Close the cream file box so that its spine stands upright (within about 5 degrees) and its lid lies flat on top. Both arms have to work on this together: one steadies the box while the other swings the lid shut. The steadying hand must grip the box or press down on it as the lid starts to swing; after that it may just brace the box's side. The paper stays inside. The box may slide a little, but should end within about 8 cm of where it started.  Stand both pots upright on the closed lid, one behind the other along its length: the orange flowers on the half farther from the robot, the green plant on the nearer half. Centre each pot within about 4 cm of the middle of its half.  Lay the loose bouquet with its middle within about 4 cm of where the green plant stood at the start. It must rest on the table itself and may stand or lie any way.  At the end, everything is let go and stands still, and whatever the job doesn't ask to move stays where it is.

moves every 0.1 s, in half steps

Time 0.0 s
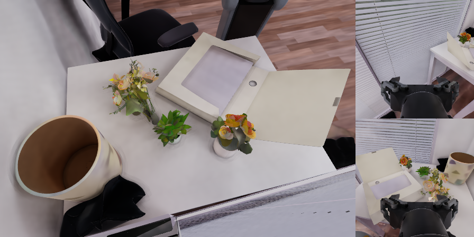C563 R475586398531561427408499461103e478554539 L701584398473559424407503535104e693555540

R510506501500498500460 L479514493499506504460
R522514501500496500460 L458528486495514507460
R538522501502492502460e493458507 L430546475491524511460e524480485
R547528502502490502460e489446506 L413560471490530514460e537482473
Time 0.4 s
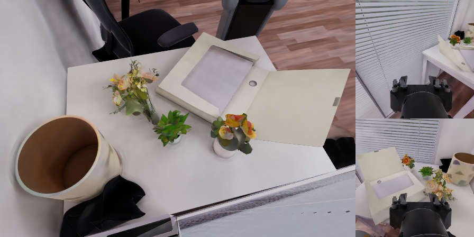C563 R479588398532560427409499459063e478552539 L693588395463554424410501544063e695554538

R559538506506486501460 L403574471492532517460
R567542505506486501460 L401574467490534517460
R573542502504486501464 L400572465488534518464
R575544504502486502477e481464491 L403572467490534517477
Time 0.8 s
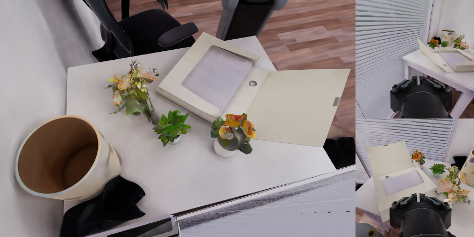C563 R493597398538563432414498450004e475547538 L669604388436540434427495568004e706556525

R567542505502486502492e476458487 L411566470492532515492
R562542508506486499500 L419558471492528513500
R553538505504488499500 L430554473491526511500
R549534503502490500500 L434550475491524511500
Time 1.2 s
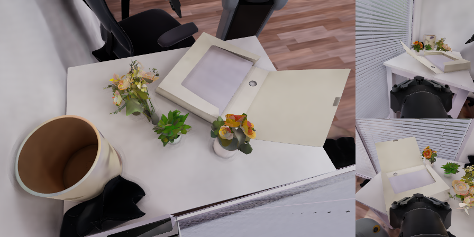C563 R504604399543565437418499442000e471541535 L651615383420529447443493582000e716559505

R547534506502490500500 L438548474493522511500
R545534504502490502500e477484477 L436548474493522511500
R545536504502490502500e474484471 L431548471489526512500
R549540507504488499500 L425550468490526514500
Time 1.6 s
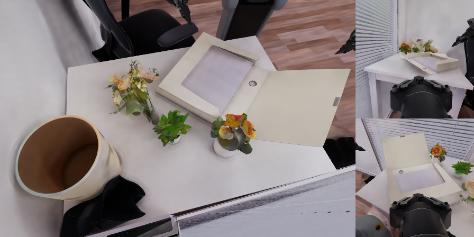C563 R513611399547566441422499437000e467539530 L636625379409519462460494592000e715572488

R547540508504490499500 L420552460490526515500
R543538504502490502500 L416554459488528514500
R535538503500492500500 L416556459488528514500
R529538502502494500500 L416552461490526514500
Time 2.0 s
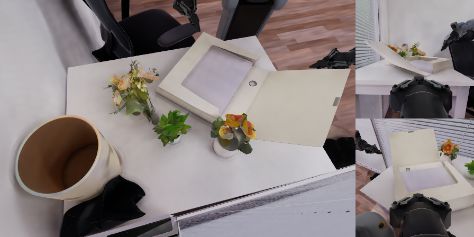C563 R521619400550567445426499432000e462539524 L617636373402506482481499598000e700595471

R512538502 L425538468495514507500
R504534501 L432522475498504502500e470518456
R498528502 L450508487e493502475
R500522500 L459502493
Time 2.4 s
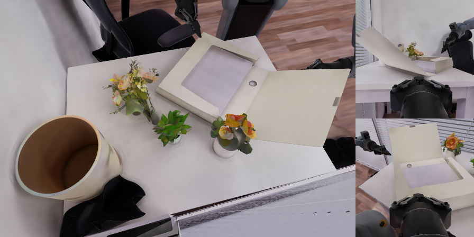C563 R522625400551567446427500432000e460539521 L605640369401503485485500599000e692601461

R500512498 L479498497
R500504500 L490498499
hold
hold
R498512500 L488500498
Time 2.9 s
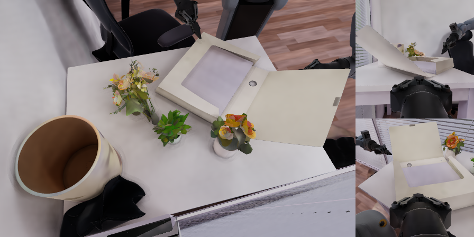C563 R522627400551567446427500432000e459539520 L603640369401503485485500599000e691601461

R496524503 L477502497
R496530503 L469500498
R498528500 L467502498
R500520500 L471500498
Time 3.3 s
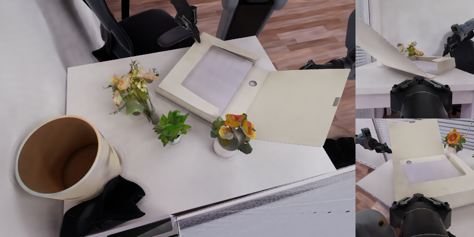C563 R522631400551567446427500432000e458539518 L598640368401503485485500599000e690602460

R498514500 L476500499e500498488
R498508500 L488500498e505494489
R496508503
R496508503 L504498497
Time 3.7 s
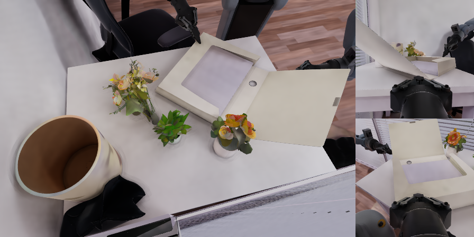C563 R522632400551566445427500432000e457540517 L595641368401503486486500599000e690602459

R496508503
R497508505
R495508505
R495506505
R497506505
R497508505
R495508505
R497506505
R496506503
R497506505
R497506505 L484492500502500498500
R497506505 L467484498
R497506505 L467466507501502490500
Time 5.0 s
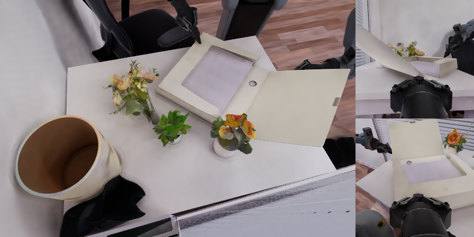C563 R522632400551566445427500432000e457540517 L593639367401506485485499599000e691601459

R497506505 L473456512502502484500
R497506505 L469438522500504482500
R497506505 L458432530500504484500
R497506505 L451434537500504484500
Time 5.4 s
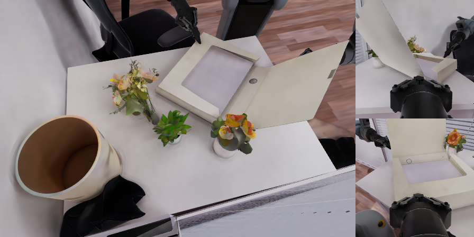C563 R522632400551566445427500432000e457540517 L588630370403520485484499599000e698596461

R497506505 L445442540500504484500
R497506505 L439452545500504484500e505498507
R497506505 L438458547500504486500e497504505
R497506505 L436466547501502490500
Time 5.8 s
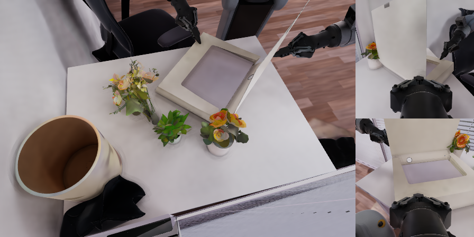C563 R522632400551566445427500432000e457540517 L578622376406532485484499599000e699595461

R497506505 L437476545500504488500
R497506505 L438486547500504488500
R497506505 L443490540500502488500
R497506505 L449484537501502490500
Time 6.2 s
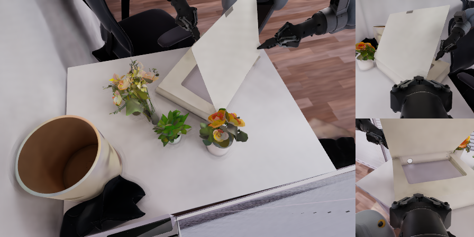C563 R522632400551566445427500432000e457540517 L567621384410541486485499599000e697596460

R497506505 L456476532499502492500
R497506505 L456474532499502492500
R497506505 L456480532501502492500
R495504505 L458484530501502492500
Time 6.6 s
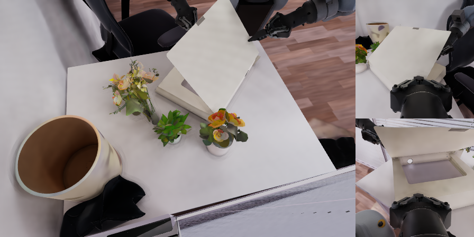C563 R522632400551566445427500432000e458540517 L559618389413547487485499599000e694598456

R495504505 L463492525499502490500e488500467
R487496510 L474498520499502494500e498492470
R482488513 L485502512499502496500
R470492518 L495510505501500494500
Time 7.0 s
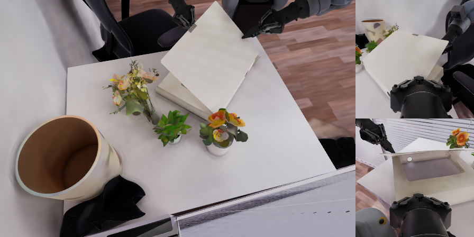C563 R519631402550568446427500432000e459539520 L555618392415551488486500599000e692598451

R461498523 L493508505
R470522516 L492504503499500496500e507484477
R486540504 L494506503499500494500e510480472
R505534495 L497512505499500494500
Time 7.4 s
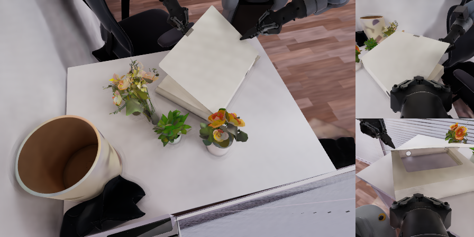C563 R514637406550568446427500432000e460538521 L554620392417554488486500599000e693596447

R511518490 L493516509501500496500
R513502488 L491522507501502494500e506480471
R511496490 L493526505501502490500e512466452
R507494493 L498532500499500490500
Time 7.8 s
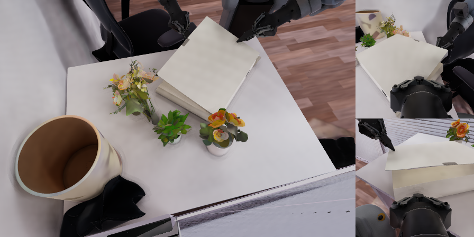C563 R515639405550568446427500432000e459539519 L553624394419558489486500599000e694592442

R507492495 L496534503501500494500
R507492495 L498522502e500492488
R507492495 L498506500e505490489
R507492495
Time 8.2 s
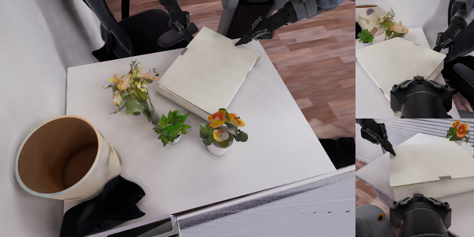C563 R515639405550568446427500432000e458539519 L552628394421560489486499599000e694591440

R505494495
R503494495
R502496498
hold
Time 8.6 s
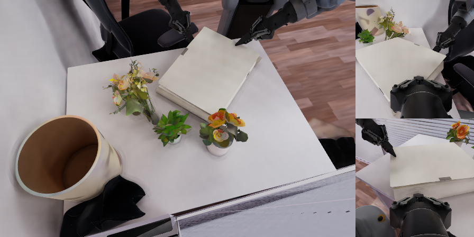C563 R516638404550567446427500432000e459539519 L552628394421560489486500599000e695590440

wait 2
R489480508500500500540 L506486501
R476460515500500500540 L514472502
R460440518500502500540 L528450500
R454426518500502500540 L538440501e547440492
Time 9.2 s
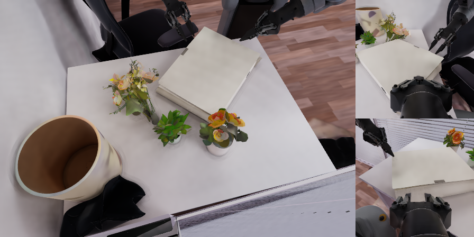C563 R512631406551567446427500431039e463537526 L555623395421560490486498599000e697587439

R466426474500504502540 L560444496496500503500
R481434432503508504540 L576454494495498507500
R502446397503506504537 L587462488497498506500
R510460384503508504524 L588466492499498506500e566418556
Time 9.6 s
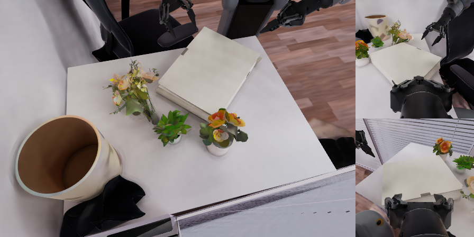C563 R509617392547569445423501436095e459538519 L572612393418556488485500599000e712572448

R514468377503508504512 L589466488499498506500e558416559
R514472377503508504500 L591468488499498506500
R514474377505510505500 L591468484497498506500
R512476377505510505500 L595474483499496506500
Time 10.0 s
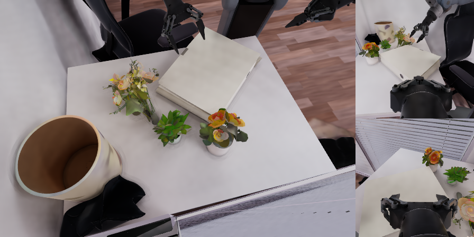C563 R513610367542571444419502441102e449537492 L590605391415552486484500599000e721556459

R516478377505510507500 L595474483499496506500
R516484377507512507500 L594478481499496506500
R522488378511512509500 L592480479499498506500
R522494376514514510500 L590482480499498506500
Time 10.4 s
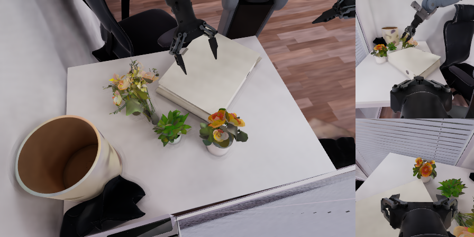C563 R519607343535576446415502448102e449526460 L608600388413546485483500599000e725543469

R528496381512514513500 L582484479499496506500
R528504393514516512500 L572488482499496504500
R523512414512512511500 L559490488
R516518427509510509500e558458405 L551492489500498502500
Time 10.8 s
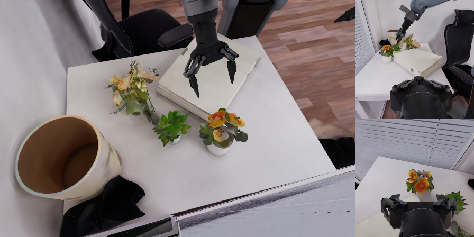C563 R526608324525583450410501456102e458518434 L620597385411543483482500598000e726536474

R506528455505506505500e544462438 L537492491
R498526470 L529496492498498502500
R490520489 L514498496
R495510497 L508502499
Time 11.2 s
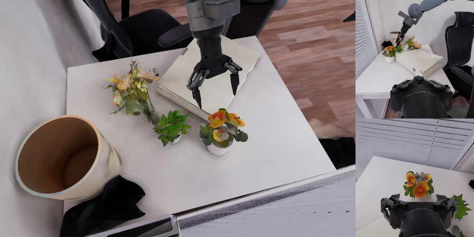C563 R527611319523584450410500457102e464514426 L625596384411542482481500598000e726534475

R496504499 L502502502
R496504501
R496504501
R496504501
R496504501
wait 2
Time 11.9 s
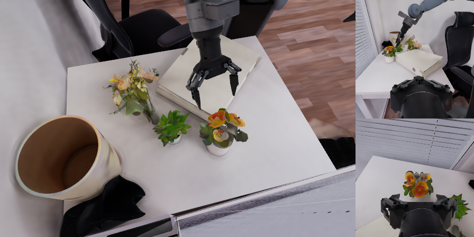C563 R527612319523584450410499457102e464515426 L625596384411542482481500598000e726534475

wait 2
R505518489
R511536476
R516554470
R517560463e545502445
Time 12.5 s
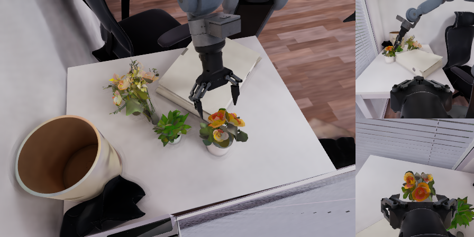C563 R529619314523584450410500457102e468517420 L625596384411542482481500598000e726534475

R517564461e549504443
R513562460
R510554466
R510548472
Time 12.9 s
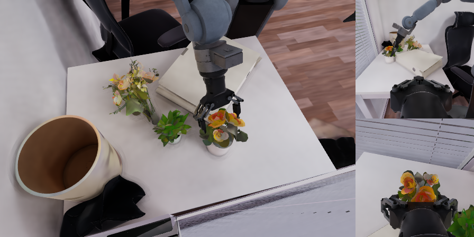C563 R532631307523584451410499457102e476520411 L625596384411542482481500598000e726534475

R509534477
R509526481
R504512487e516500486
R505502495e511494492
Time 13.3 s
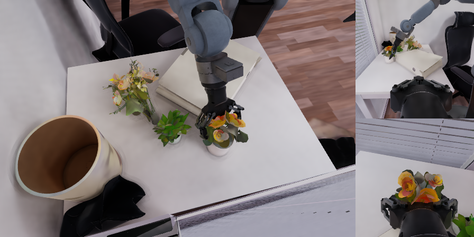C563 R534636304523584451410499457102e480522407 L625596384411542482481500598000e726534475

R500498498
R502496498
R502496498
R502496498
hold
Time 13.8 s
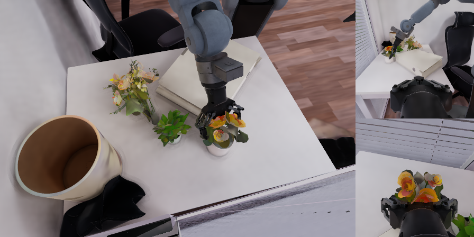C563 R534636304523584451410499457102e480522407 L625596384411542482481500598000e726534475

hold
hold
R502500500500500498460
R502500500500500498460
R498502500500500500460
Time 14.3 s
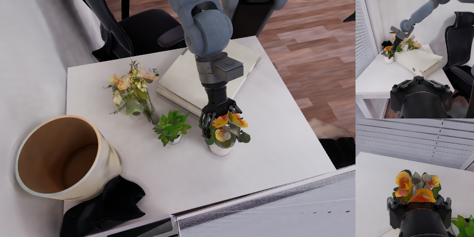C563 R534635304523584450410500457083e480522407 L625596384411542482481500598000e726534475

R498502502502500500460
R498502500502500500460
R498502500500500500460
hold
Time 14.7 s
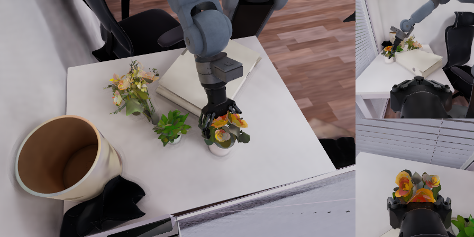C563 R534636304523584451410500457083e480521407 L625596384411542482481500598000e726534475

hold
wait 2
R500478502
R500456502
R501428496
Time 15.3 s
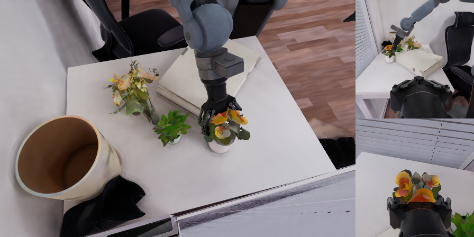C563 R533631305523584452410500457083e479519408 L625596384411542482481500598000e726534475

R505416491
R505412491
R505414493e502444516
R502412500e501438520
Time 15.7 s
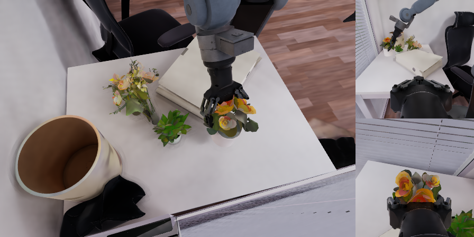C563 R533616305523584451409500457083e477510412 L625596384411542482481500598000e726534475

R499410506
R492414527
R484420545496502499490
R477446572e459454572
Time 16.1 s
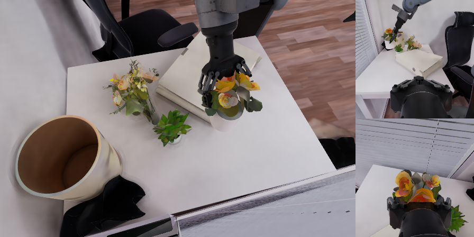C563 R530601312523583450409500458083e471502422 L625596384411542482481500598000e726534475

R476468592498502498490e455462583
R470490605498504498490
R474496606497506496490
R476510604500508498490e451508587
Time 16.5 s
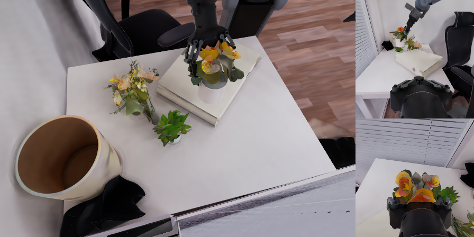C563 R522600332521583448407500463083e461501439 L625596384411542482481500598000e726534475

R479516598500510500490e462508578
R483520581500512500490
R489520568502514500490
R494514547502510500490
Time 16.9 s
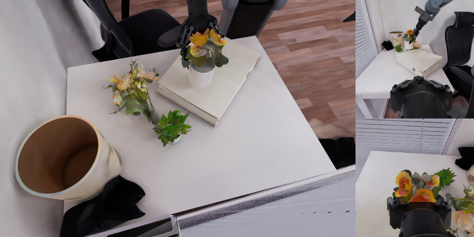C563 R517605348515584448404500472083e455504451 L625596384411542482481500598000e726534475

R496508533500506500490e496492519
R498500514e503486508
R500494502
R501492496
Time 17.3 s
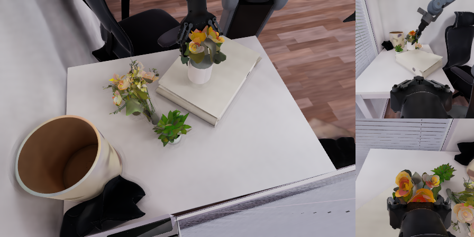C563 R517607351514584448404500473083e455503453 L625596384411542482481500598000e726534475

R501492496
R501494496
R499494496
R499496496
R500496498
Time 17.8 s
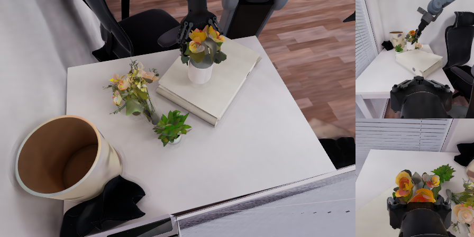C563 R517606351514584447404500474083e455503453 L625596384411542482481500598000e726534475

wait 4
R500520500
R500542500
R500552502
R500548502
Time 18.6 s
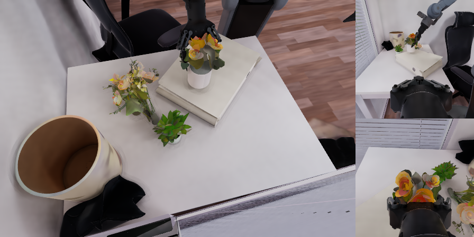C563 R517613351514584447404499474083e455504449 L625596384411542482481500598000e726534475

R500534500
R500526500
R500512498
R500504500
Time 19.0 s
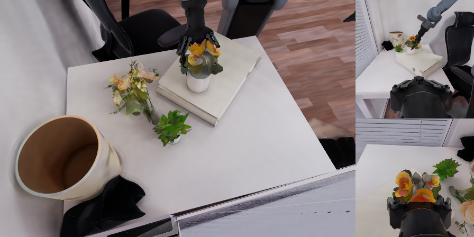C563 R517617351514584447404499474083e456504447 L625596384411542482481500598000e726534475

hold
hold
R500500500500500500521
R500500500500500500521
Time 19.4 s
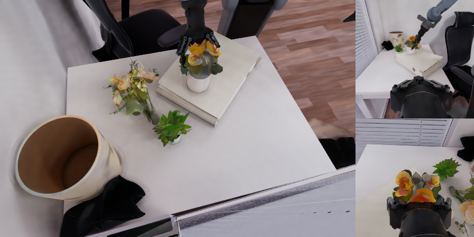C563 R517617351514584447404499474090e456504447 L625596384411542482481500598000e726534475

R500498500500500500518
R500498502500500500507
R496478517
R492458529
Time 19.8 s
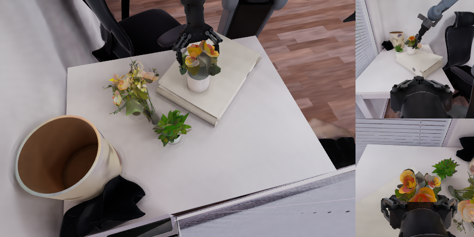C563 R516614353514584448403499474102e454505451 L625596384411542482481500598000e726534475

R491434538
R490422546
R482416533500496498500e482518587
R476416519502492500500e497490567
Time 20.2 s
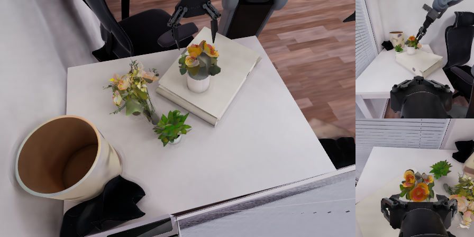C563 R513600361515585449404500471102e450508466 L625596384411542482481500598000e726534475

R449440469505488503500
R438468428506484503500
R424504401511486507500e552402404
R429524395513484508500e566412376
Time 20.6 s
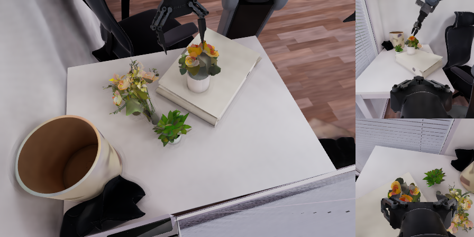C563 R503595347520588457409500459102e457496458 L625596384411542482481500598000e726534475

R435546390514482510500
R441558389513484508500
R452566396513484508500e581500354
R456566401511486509500e586518361
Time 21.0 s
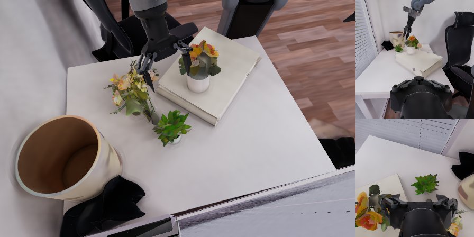C563 R496606327521592468416501446102e471492430 L625596384411542482481500598000e726534475

R463562420507490507500
R469558438505494505500
R487546461
R499536478e527518464
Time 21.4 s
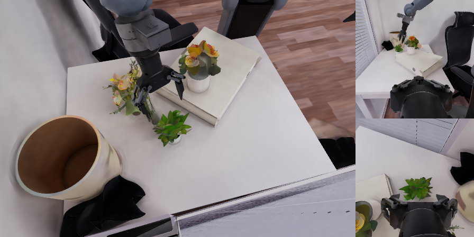C563 R492616317520594472418500442102e480498415 L625596384411542482481500598000e726534475

R501520492e518504481
R496508499
R496500499
hold
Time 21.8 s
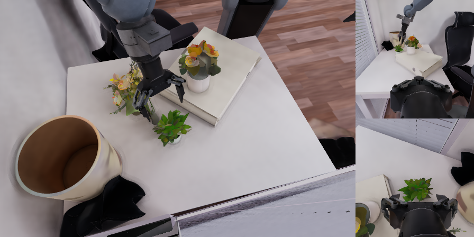C563 R492618316520594472418500443102e482499412 L625596384411542482481500598000e726534475

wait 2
R503524494
R508548487
R514570482
R515576478
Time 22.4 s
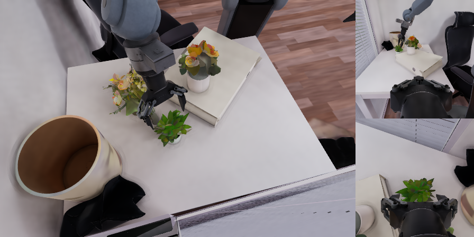C563 R494628313520594472418500443102e484505408 L625596384411542482481500598000e726534475

R515572478
R512562482
R508546483
R506536487
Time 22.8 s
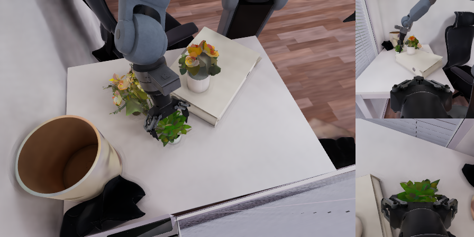C563 R496639310520594472418500443102e488514403 L625596384411542482481500598000e726534475

R505518491
R501504496
R499498496
hold
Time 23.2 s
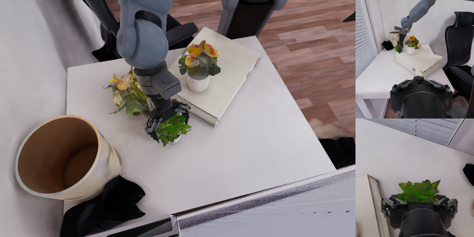C563 R496641309519594472418500443102e488516402 L625596384411542482481500598000e726534475

hold
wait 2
R502500500500498500460
R502500500500498500460
R500500500500500500460
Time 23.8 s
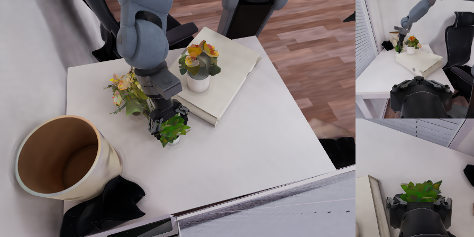C563 R497641309520594472418500442086e489516402 L625596384411542482481500598000e726534475

R498500500500500500460
R498500500500500500460
R498500500500500500460
R498476500
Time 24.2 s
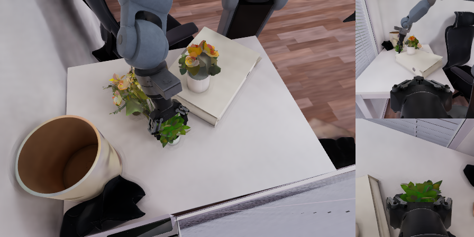C563 R497640309520594472418500442086e488515402 L625596384411542482481500598000e726534475

R500452500
R502426498
R502420500
R502418502
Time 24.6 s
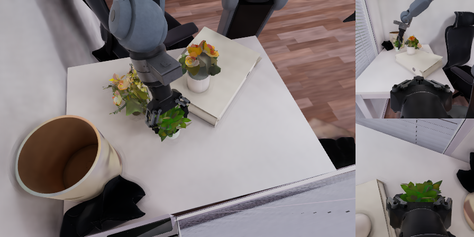C563 R497627309520594472418500442086e487507406 L625596384411542482481500598000e726534475

R506416503
R518414512
R527414521500496500490
R541416533
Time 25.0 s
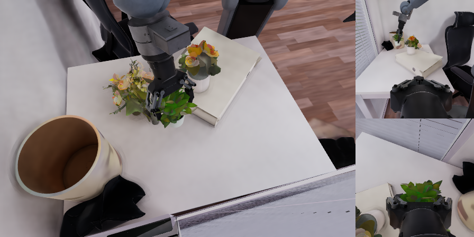C563 R499612311520594472419500442086e487497410 L625596384411542482481500598000e726534475

R550418540500494500490e515422538
R561422548500494500490e524418541
R566426554500492500490
R573428561500492500490
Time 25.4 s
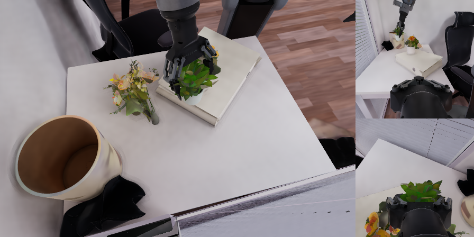C563 R512595321521594473421500438086e490480420 L625596384411542482481500598000e726534475

R577430562500492500490e533426550
R580430566500490500490e545424550
R574434569500490502490
R573446577502490500490
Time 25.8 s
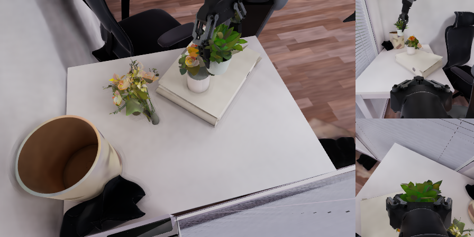C563 R527581334522594474425500434086e496467431 L625596384411542482481500598000e726534475

R576454583502490500490
R569476594500488500490e543444563
R564494602500486500490e549446562
R539534610502486502490
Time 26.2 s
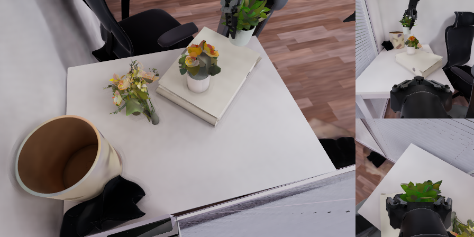C563 R540578351525594476431500428086e501458442 L625596384411542482481500598000e726534475

R528556605500486502490
R511578599502488500490
R504586592502488500490
R498590587504490499490e476516489
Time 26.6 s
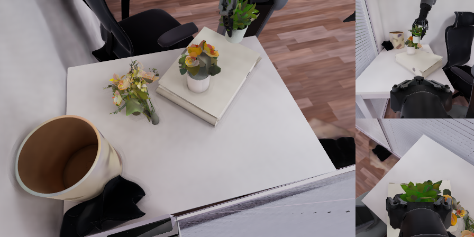C563 R542592369526594477437499422086e497458446 L625596384411542482481500598000e726534475

R502590587504490499490
R498578573502492500490
R499568567504492499490
R500548548
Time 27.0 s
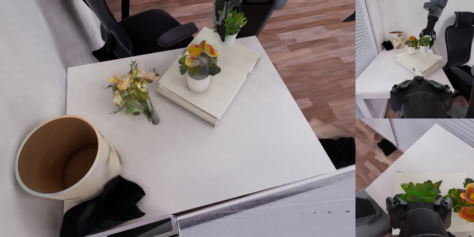C563 R542605380528594479442499419086e494462442 L625596384411542482481500598000e726534475

R501534536e478518489
R500516518e483512496
R501506508
hold
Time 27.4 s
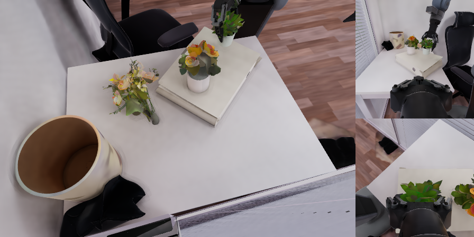C563 R541610385528594481442500418086e491464440 L625596384411542482481500598000e726534475

hold
R502520500
R502540500
R500548502
R500544502
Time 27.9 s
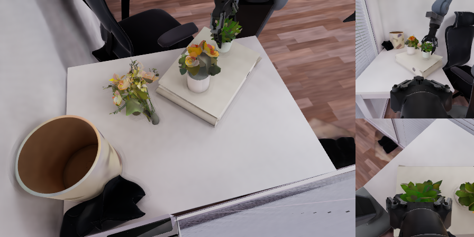C563 R542617385528594480442500418086e491468434 L625596384411542482481500598000e726534475

R500532500
R500524500e487522482
R502512498e487514494
hold
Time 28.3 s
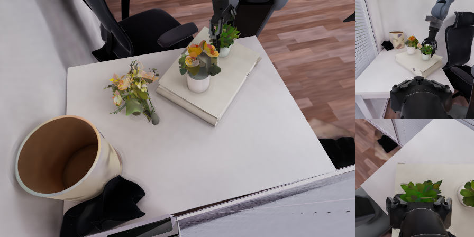C563 R542621385528594481442500418086e489471431 L625596384411542482481500598000e726534475

hold
hold
hold
R500498500500498500518
R500498500500498500518
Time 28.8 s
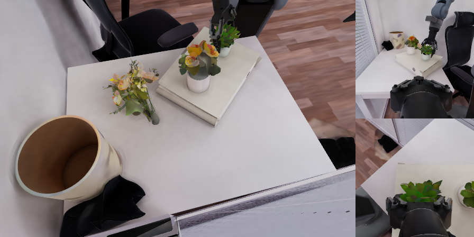C563 R542621385528594481443500418092e489471431 L625596384411542482481500598000e726534475

R498498500500500500516
R498498500500500500506
R493476505
R485454510
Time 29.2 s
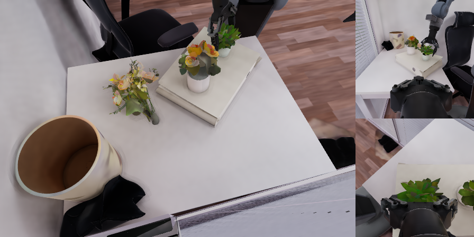C563 R541618386528594481443500418102e489469435 L625596384411542482481500598000e726534475

R480428513
R474416518
R451418509498508500500e473472615
R427428500496514499500e469486613
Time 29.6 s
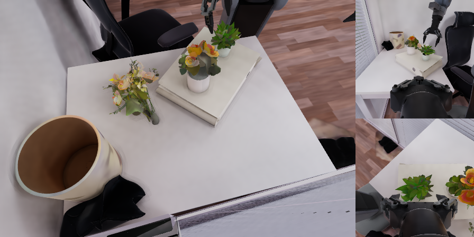C563 R533603388527594480440500420102e486463453 L625596384411542482481500598000e726534475

R403464481495524497500
R383496467496534499500
R374514463498538498500
R376516460498536498500e456534518
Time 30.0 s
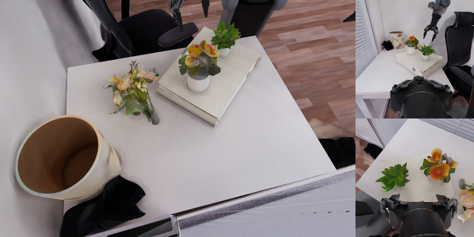C563 R510602383524593473424500435102e480464462 L625596384411542482481500598000e726534475

R373516457500536500500e455536510
R373514457500538500500
R371514455502538502500
R371518457506538503500
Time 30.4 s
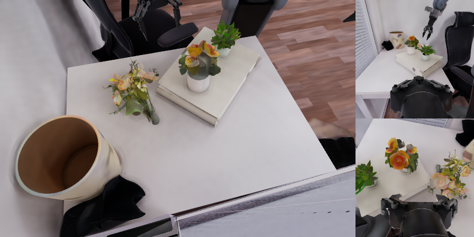C563 R486605375516594469410501457102e473471462 L625596384411542482481500598000e726534475

R379516456507536505500
R385514457507534505500
R410518462505526503500
R429522465503520504500
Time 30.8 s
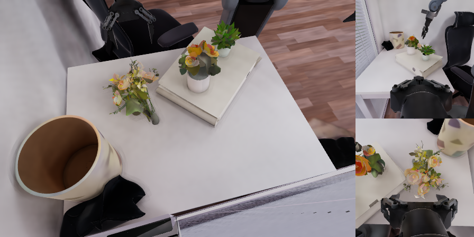C563 R466609367507595471403500478102e471475454 L625596384411542482481500598000e726534475

R465528479502510502500e509508450
R488530485e516504453
R497520496
R498508500
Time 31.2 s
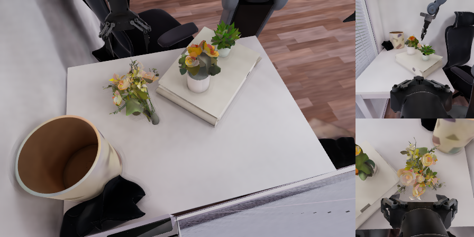C563 R463614365506596472402500481102e472477448 L625596384411542482481500598000e726534475

hold
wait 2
R505518495
R511538492
R513558490
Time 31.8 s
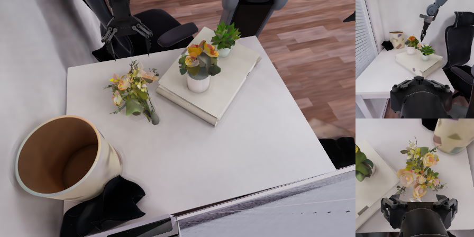C563 R464618363505596471402500480102e471479445 L625596384411542482481500598000e726534475

R510566485
R506560485
R502550488
R501536490
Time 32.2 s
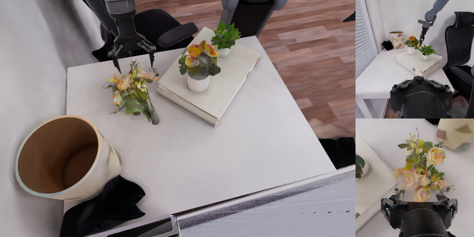C563 R465629360506596471402500480102e469486438 L625596384411542482481500598000e726534475

R501530492
R501516494
R500506498
hold
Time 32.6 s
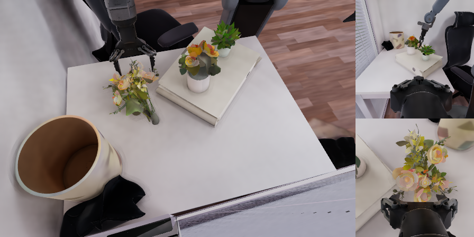C563 R465632360506596471402500480102e469489436 L625596384411542482481500598000e726534475

hold
hold
R500502500500500500460
R500502500500500500460
R500500500500500500460
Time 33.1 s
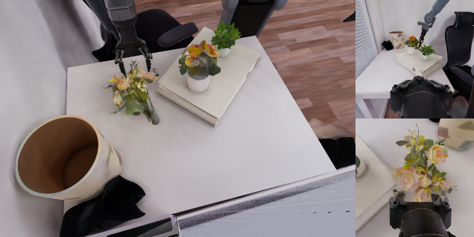C563 R465632360506596471402500480068e469489436 L625596384411542482481500598000e726534475

R500500500500500500460
R500500500500500500460
R500500500500500500460
R500500500500500500460
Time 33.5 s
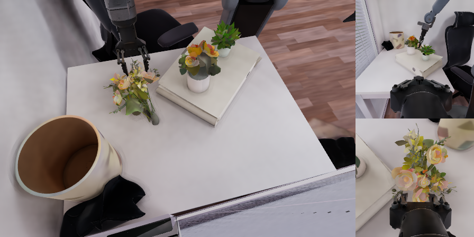C563 R465632360506596471402500480058e469488437 L625596384411542482481500598000e726534475

R500476500500500500460
R500452500
R513438476500486500490
R525438458502470502490
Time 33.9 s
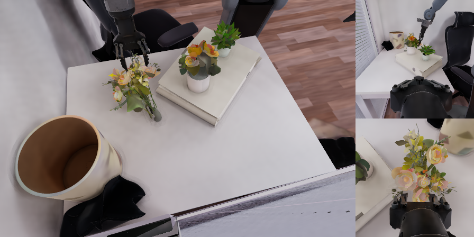C563 R467624358508596473404501474058e471485437 L625596384411542482481500598000e726534475

R529454433505458503490
R534472421505450503490
R533488415503448504490
R530492411500448502490
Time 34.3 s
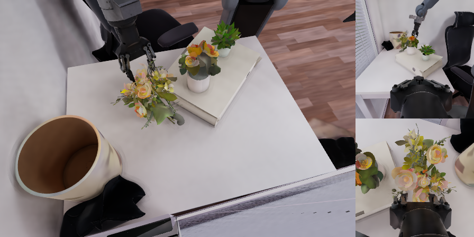C563 R475618343516597480419501441058e479487425 L625596384411542482481500598000e726534475

R528502409498450500490
R522508406496452499490
R517512417496458499490e518572439
R510510426496466501490e515572449
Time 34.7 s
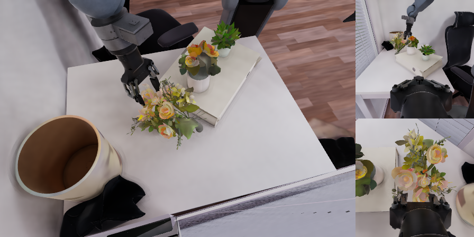C563 R481620327523596485443501418058e485498411 L625596384411542482481500598000e726534475

R509506444496476499490
R507504459496482499490
R499504480498490500490
R499502492
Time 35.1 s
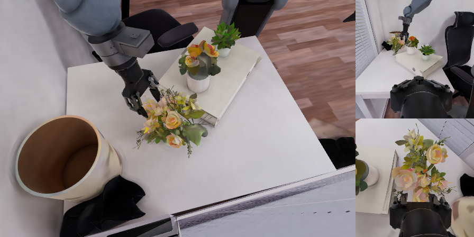C563 R482621320526595485452500412058e487506406 L625596384411542482481500598000e726534475

hold
hold
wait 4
R500520500
R500540500
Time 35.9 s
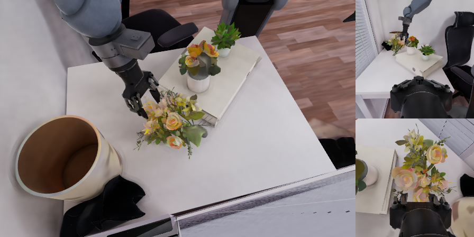C563 R482623320526596486452500412058e487507406 L625596384411542482481500598000e726534475

R500550502
R500544500
R500532498
R500524498
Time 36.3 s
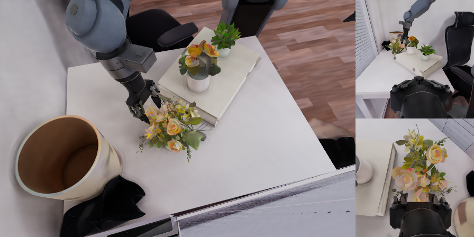C563 R482631321526596486452500412058e487512404 L625596384411542482481500598000e726534475

R500510498
hold
hold
hold
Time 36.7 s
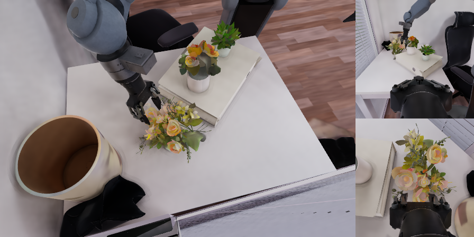C563 R482632320526596486452500412058e487513404 L625596384411542482481500598000e726534475

R500500500500502500540
R500500500500502500540
R500500500500500500537
R498498498500500500518
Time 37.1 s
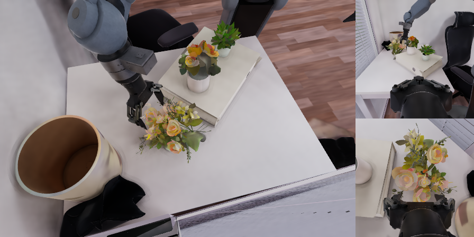C563 R482632320526596486452500412097e487512404 L625596384411542482481500598000e726534475

R494480501500500500505
R489462506
R481436509
R478424513
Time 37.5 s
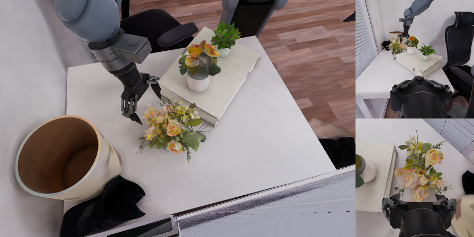C563 R480623321526596486452500412099e486507406 L625596384411542482481500598000e726534475

R477418511
R478420513
R479432511
R483440510
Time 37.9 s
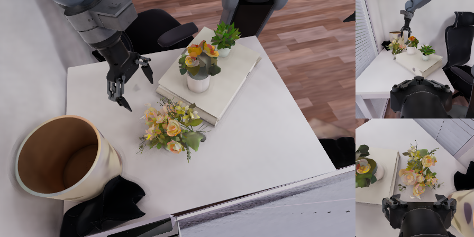C563 R476608323526596486452500412099e484499411 L625596384411542482481500598000e726534475

R487458508e485484520
R489468506e486490516
R496484503
R498492500
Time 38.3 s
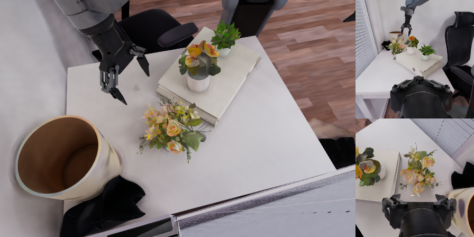C563 R475603324526596485452499412099e482497414 L625596384411542482481500598000e726534475

hold
hold
hold
hold
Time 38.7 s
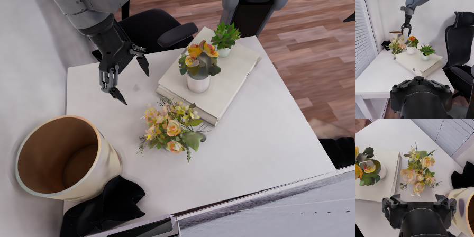C563 R474603324526596486452500412099e482497414 L625596384411542482481500598000e726534475

hold
hold
hold
hold
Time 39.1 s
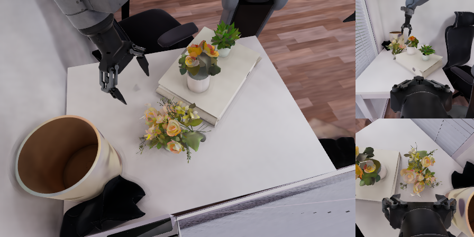C563 R474603324526596486452500412099e482497414 L625596384411542482481500598000e726534475

hold
hold
hold
hold
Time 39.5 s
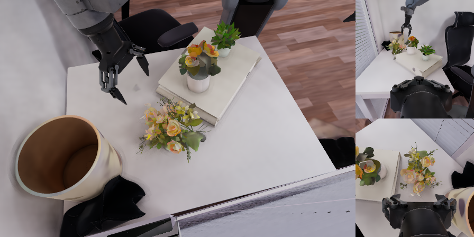C563 R474603324526596486452500412099e482497414 L625596384411542482481500598000e726534475

done
